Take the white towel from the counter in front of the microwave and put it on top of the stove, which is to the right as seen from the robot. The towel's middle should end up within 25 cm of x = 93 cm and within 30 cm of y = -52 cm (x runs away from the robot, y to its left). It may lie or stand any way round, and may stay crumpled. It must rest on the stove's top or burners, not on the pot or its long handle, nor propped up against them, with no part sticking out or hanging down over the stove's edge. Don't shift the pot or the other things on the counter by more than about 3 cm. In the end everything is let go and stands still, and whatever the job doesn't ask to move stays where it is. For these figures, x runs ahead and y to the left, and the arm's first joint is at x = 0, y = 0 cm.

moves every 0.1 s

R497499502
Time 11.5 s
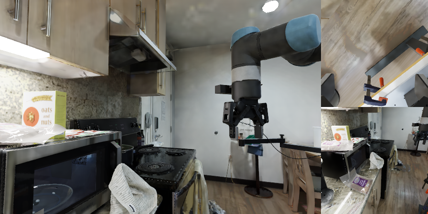C497 R560520370500600500593500536085

R490497508500503501500
R478495516501507501500
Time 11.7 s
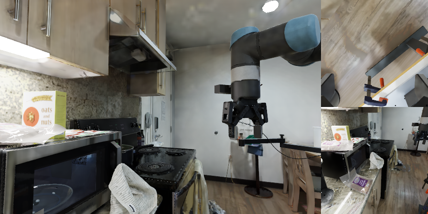C497 R560520370500600501593500536085

R463492526502512502500
R446491536502517503500
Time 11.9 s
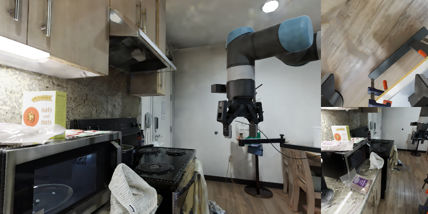C497 R557519373499600501594501533085

R429492545503521505500
R413495552502525506500
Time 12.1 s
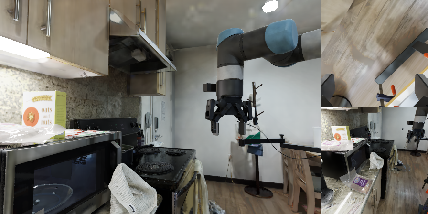C497 R548517379497600503597502524085

R399500556502528507500
R387507558502530508500
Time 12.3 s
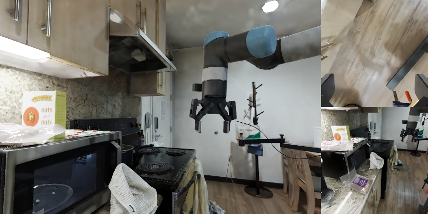C497 R537517386495600504599505512085

R378516556501531508500
R404515542501524506500
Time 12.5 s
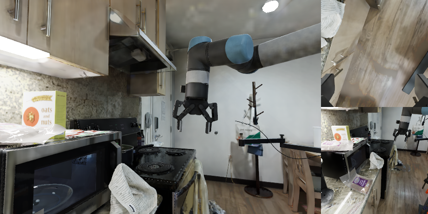C497 R523518393492600506600508500085

R401523538500524507500
R399529533499524507500
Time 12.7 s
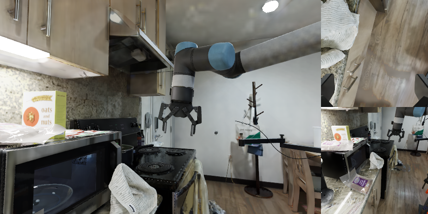C497 R512520398490599507599510490085

R393537531499526508500
R391543527498526508500
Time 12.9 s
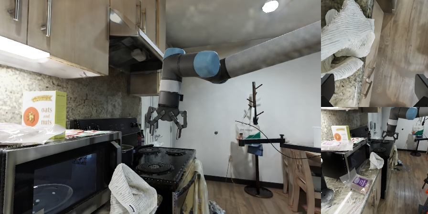C497 R499524402488599508597514480085

R395546522498525508500
R407546516498522507500
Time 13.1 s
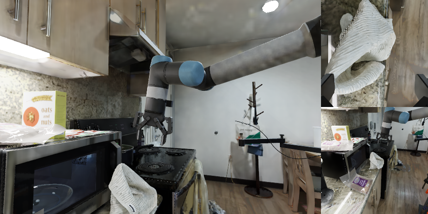C497 R490528405486599509595516472085

R423541511498518506500
R443532506498513505500
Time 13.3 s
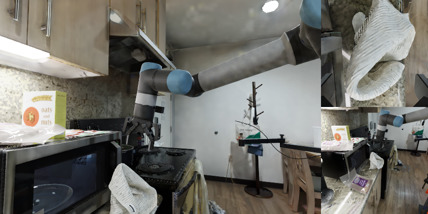C497 R479533407484598510591519463085

R463522503499509503500
R479514501499505502500
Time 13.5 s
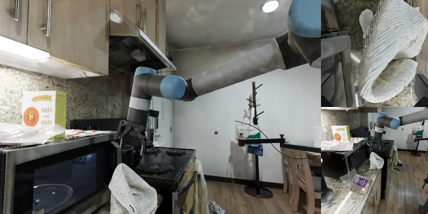C497 R472537408482598510588520458085

R489508500
R495505499
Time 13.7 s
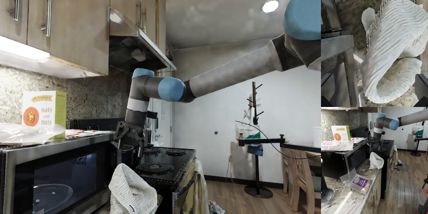C497 R470538408482598510588521456085

R497503499
R498502499
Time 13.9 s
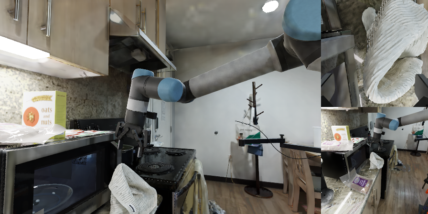C497 R470538408482598510587521456085

R499502499
hold
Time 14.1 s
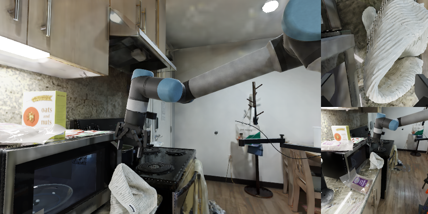C497 R469538408482598510587521456085

hold
hold
hold
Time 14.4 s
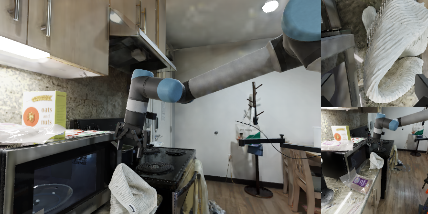C497 R469538408482598510587521456085

R497500495500500500475
R494500490500501500475
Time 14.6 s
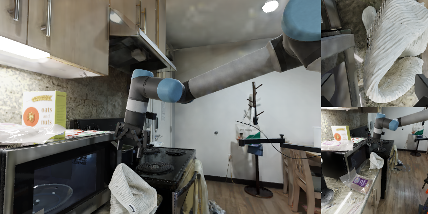C497 R469538408482598510587521456085

R493500488500501500475
R490502486
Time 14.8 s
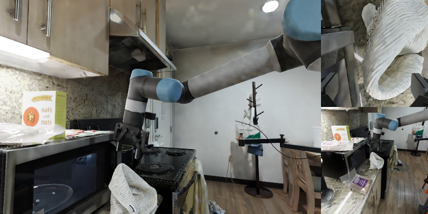C497 R468539406482598510587521456070

R489504485500502500482
R489504487
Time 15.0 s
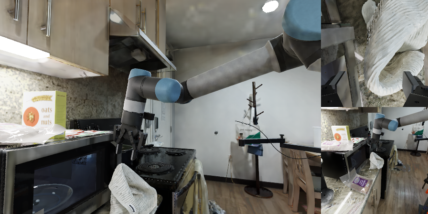C497 R467539404482598510587521455060

R490508490
R492511493
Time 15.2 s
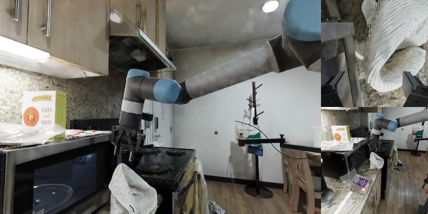C497 R466540403482598510587521455060

R493513496
R495512498
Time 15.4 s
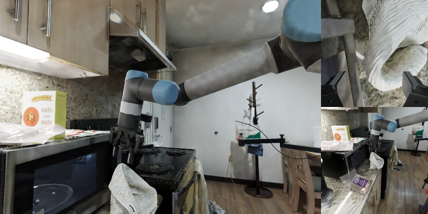C497 R465541402482598510587521454060

R496513499500501499500
R497513499
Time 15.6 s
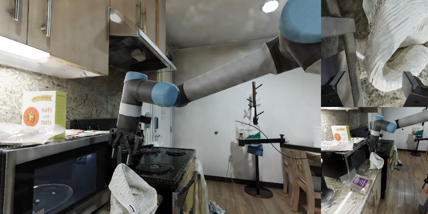C497 R464542402482598510586521454060

R498513500
R498512500
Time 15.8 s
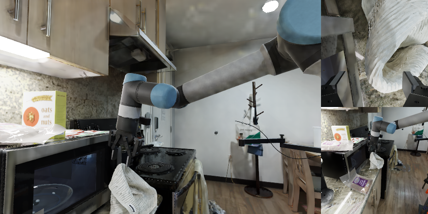C497 R464544402482598510586520454060

R499512501
R499510500
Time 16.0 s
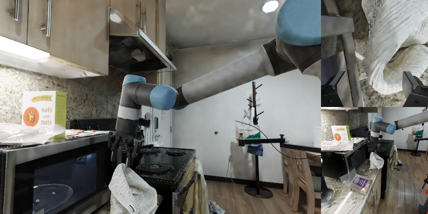C497 R463545402482598510586520454060

R500510500
R500509500
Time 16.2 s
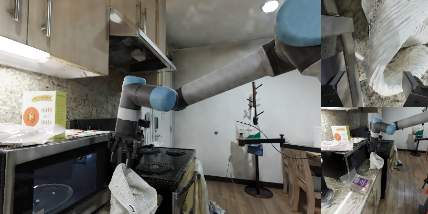C497 R463546402482598510586520454060

R500509500
R500509501
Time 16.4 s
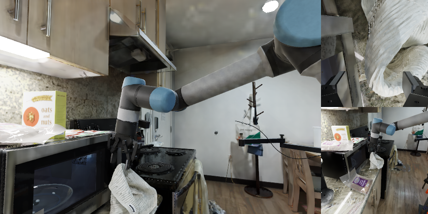C497 R463547402482598510586520454060

R500508501
R501508501
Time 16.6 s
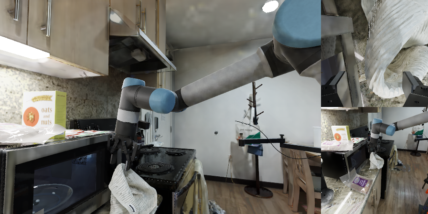C497 R463547403482598510586520454060

R501507500
R501507500
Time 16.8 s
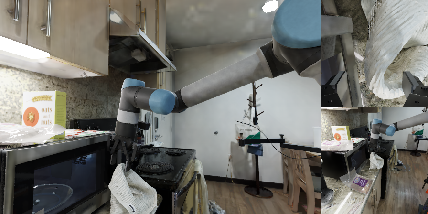C497 R463548403482598510586520454060

R501506500
R501506500
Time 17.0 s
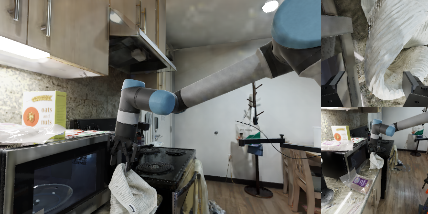C497 R462548403482598510586520454060

R501506500
R501506500
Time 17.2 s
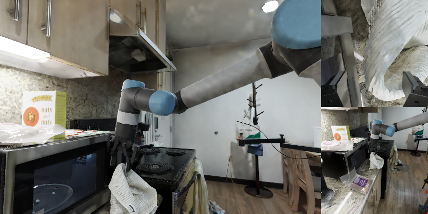C497 R462549403482598510586520454060

R501506500
R501507500
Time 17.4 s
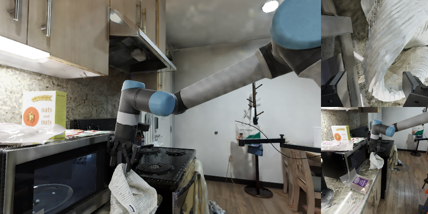C497 R462549403482598510586520454060

R501507500
R501507500
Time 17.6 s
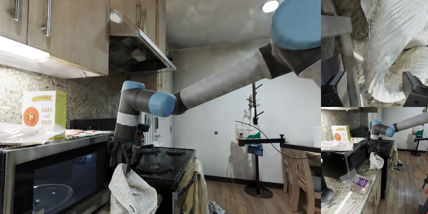C497 R462550403482598510586520454060

R501505500500501500460
R501504500500501500460
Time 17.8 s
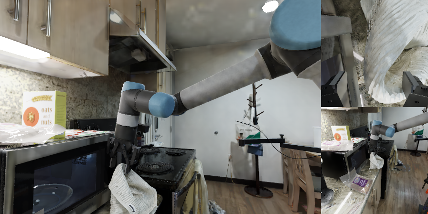C497 R462550403482598510586521454060

R501503500500501500460
R501503500
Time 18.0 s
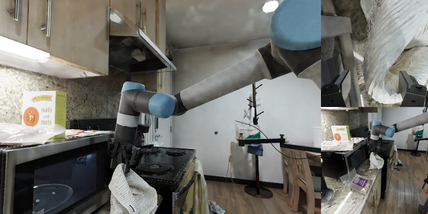C497 R462551403482598510586521453045

R501502500500500499460
R501502500500500499462
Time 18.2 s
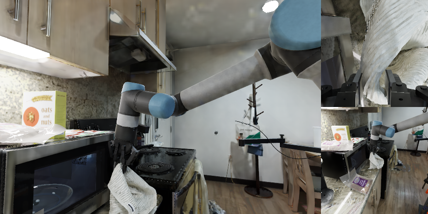C497 R462551403482598510586521453022

R501501500500500499476
R501500500500500500480
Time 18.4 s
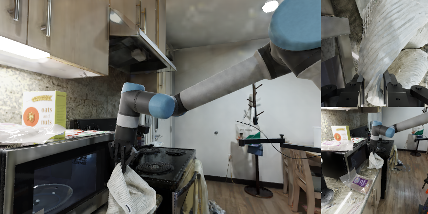C497 R462551403483598510586520453016

R500499500500500500484
R500499500500500500485
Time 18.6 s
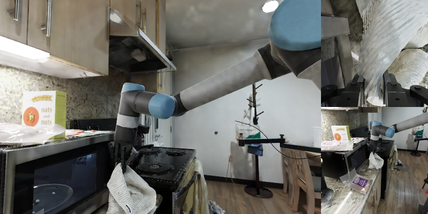C497 R463551403483598510586520453015

R500499500500500500485
R500499500500500500485
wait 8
R502487502
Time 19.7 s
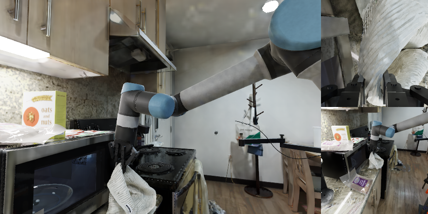C497 R463551403483598510586520453015

R505476503
R513457511
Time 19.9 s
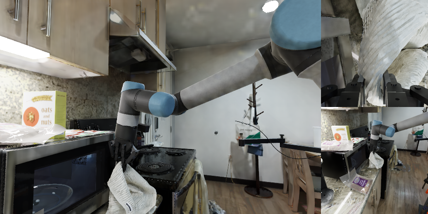C497 R463549403483598510586520453015

R521442519
R529436533
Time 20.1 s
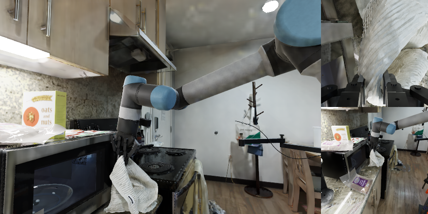C497 R465543405483598510586520453015

R534436546
R536439557
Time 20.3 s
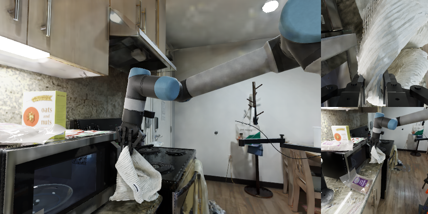C497 R468537408483598510586520453015

R528455547
R528457552
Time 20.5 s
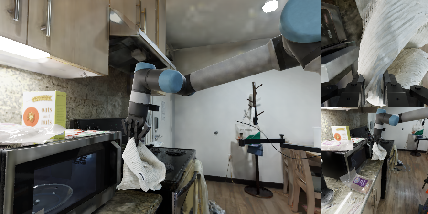C497 R473529416483598510586520453015

R527458556
R528455563
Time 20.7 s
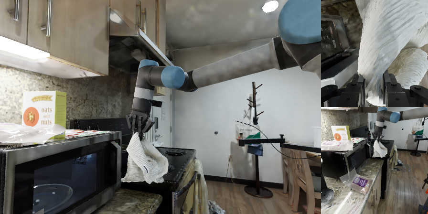C497 R476525422483598510586520453015

R523464551
R516475537
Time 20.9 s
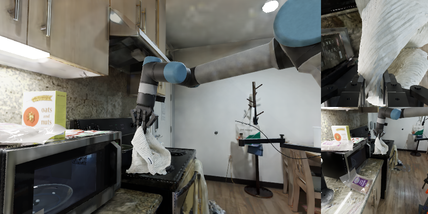C497 R479519429483598510586520453015

R510487522
R505495512
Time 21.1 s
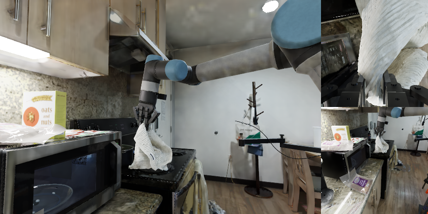C497 R480517432483598510586520453015

R503499506
R501501503
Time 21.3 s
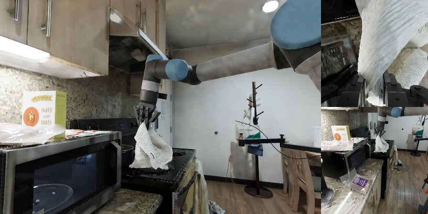C497 R481516433483598510586520453015

R501502502
R500502501
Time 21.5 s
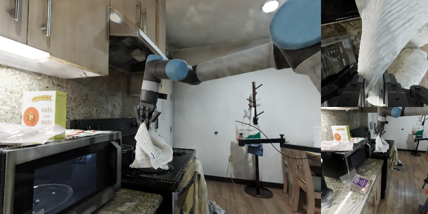C497 R481517433483598510586520453015

hold
hold
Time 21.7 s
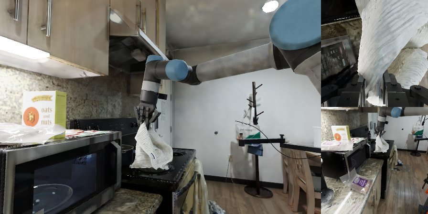C497 R481517433483598510586520453015

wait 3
R499500507
R498500527500502500490
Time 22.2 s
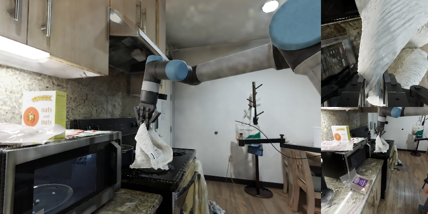C497 R481517434483598510586520453015

R497502556500504500490
R499505588500506500490
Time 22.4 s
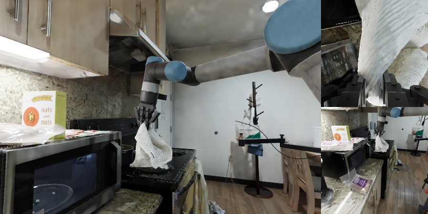C497 R480517439483598510585520452015

R504510617500507501490
R512515636500508501490
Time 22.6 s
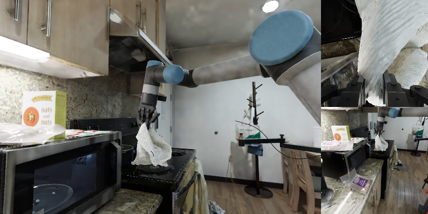C497 R480518452483598511584520449015

R512514610500507501490
R520517612500507500490
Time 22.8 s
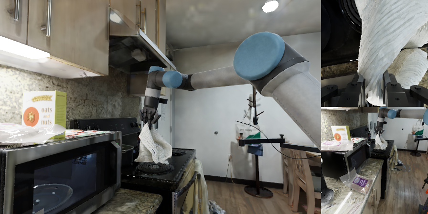C497 R482520467483598511582520447015

R526520606500507500490
R529521599500507500490
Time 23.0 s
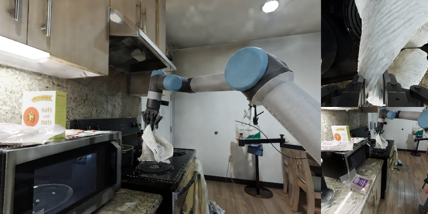C497 R485522479483598512581520444015

R526519582500506500490
R520514556500504500490
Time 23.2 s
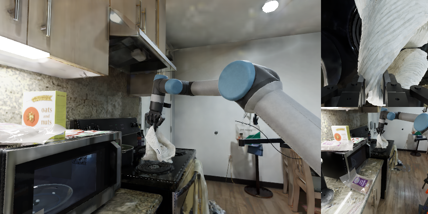C497 R488524490484598512579521442015

R513509534
R507505518
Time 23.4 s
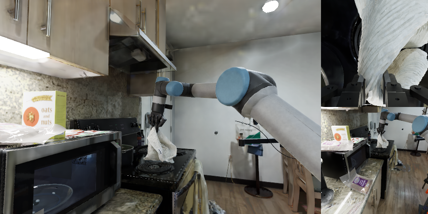C497 R490526495484598513578521441015

R504502508
R502501504
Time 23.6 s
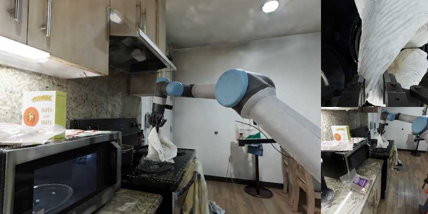C497 R491526496484598513578521441015

R501501502
hold
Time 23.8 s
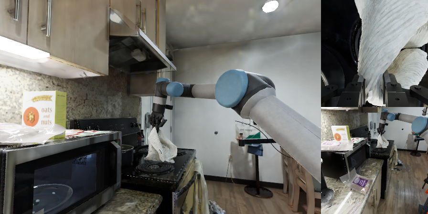C497 R491526496484598513578521441015

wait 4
R500505499
R500511499
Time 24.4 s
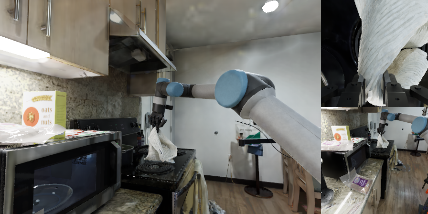C497 R491527496484598512578520441015

R500517499
R500520499
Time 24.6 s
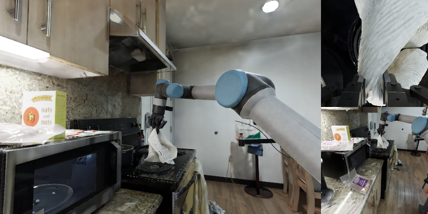C497 R491528496484598512578520441015

R500521499
R501522499
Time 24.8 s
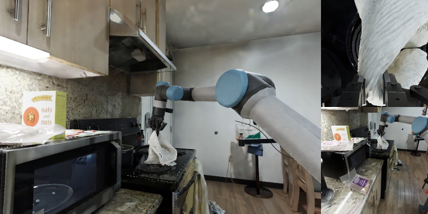C497 R491532497484598512578520441015

R501515499501500500531
R501509499501500500531
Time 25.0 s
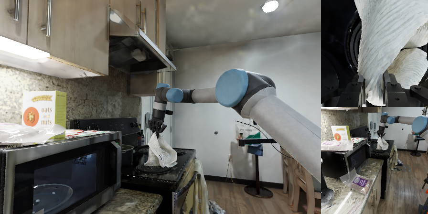C497 R491534497484598512578520441015

R501503499501500500531
R501499499500500500531
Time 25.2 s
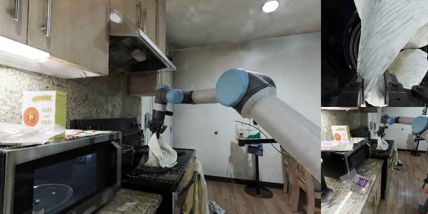C497 R491535497484598513578520441025

R500497499500500500528
R500495499500500500513
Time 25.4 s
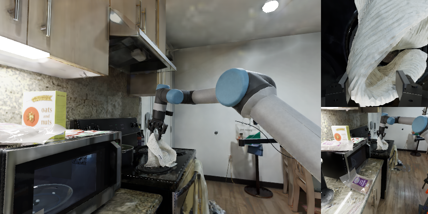C497 R491535496484598513578520441046

R502486498
R503477497
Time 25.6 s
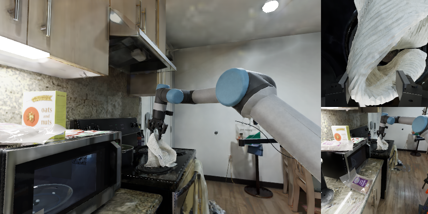C497 R491535496484598512578520441046

R508459494500500500539
R513443491501500500539
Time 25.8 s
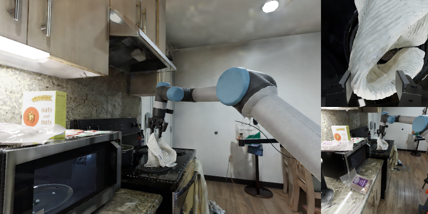C497 R492531496484598512578520441045

R518431489501500500539
R523424486501500500539
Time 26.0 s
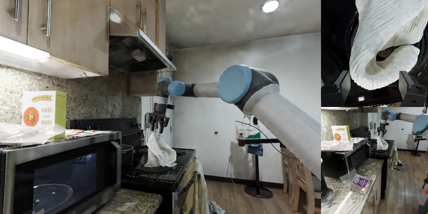C497 R494523494484598512578520441060

R519440489500500501532
R514457492500500501518
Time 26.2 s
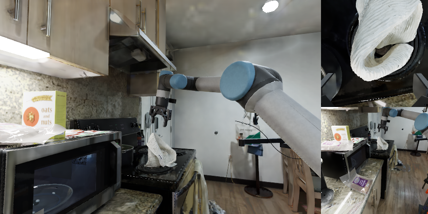C497 R496516493484598513578520441083

R508474495
R504486498
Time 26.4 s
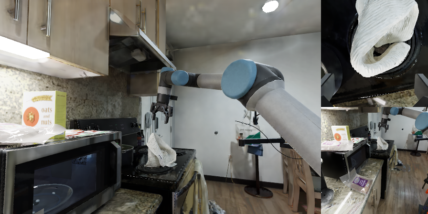C497 R497512492484598512578520441084

R502492499
R501495500
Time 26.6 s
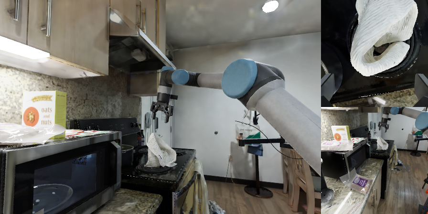C497 R498511492484598512578520441085

R500497500
R500498501
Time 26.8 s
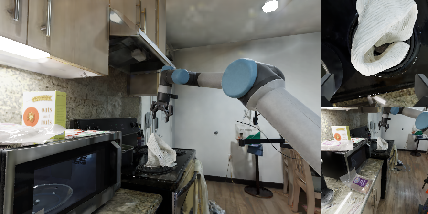C497 R498511492484598513578521441085

hold
hold
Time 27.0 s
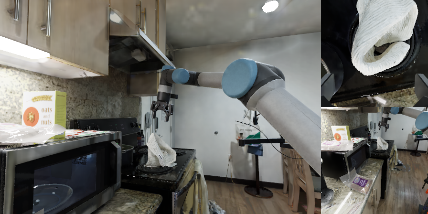C497 R498510492483598513578521441085

hold
R500502500
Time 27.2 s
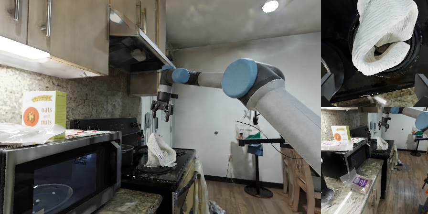C497 R498510492483598513578521441085

R500503500
R500503500
R500503500
R500503500
R500503500
R500502500
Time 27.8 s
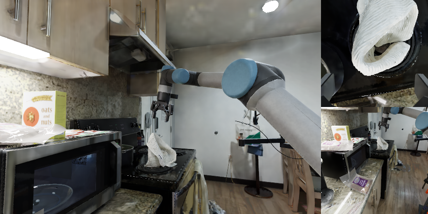C497 R498510492483598513578521441085

hold
hold
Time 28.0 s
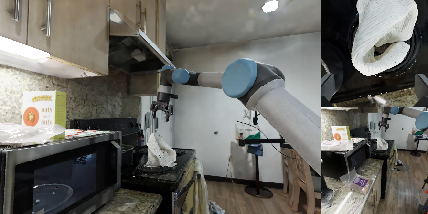C497 R498510492483598513578521441085

hold
hold
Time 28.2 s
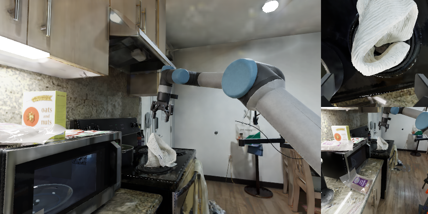C497 R498510492483598513578521441085

hold
hold
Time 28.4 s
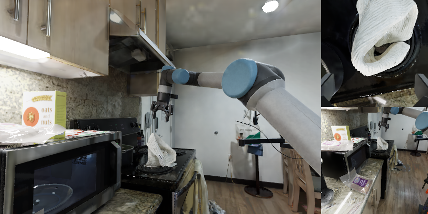C497 R498510492483598513578521441085

hold
hold
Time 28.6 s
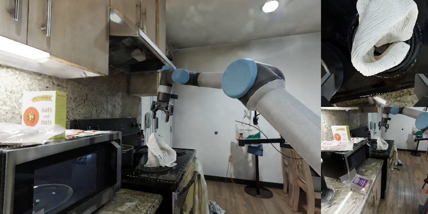C497 R498511492483598513578521441085

hold
hold
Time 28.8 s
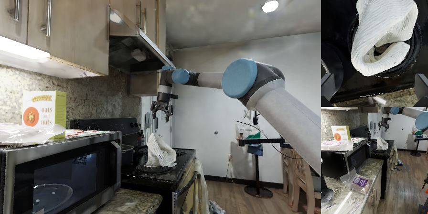C497 R498511492484598513578521441085

hold
hold
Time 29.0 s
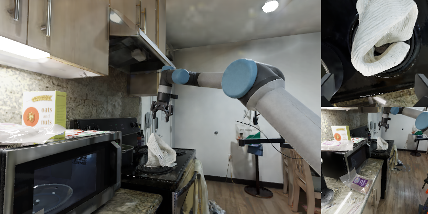C497 R498511492484598513578521441085

done
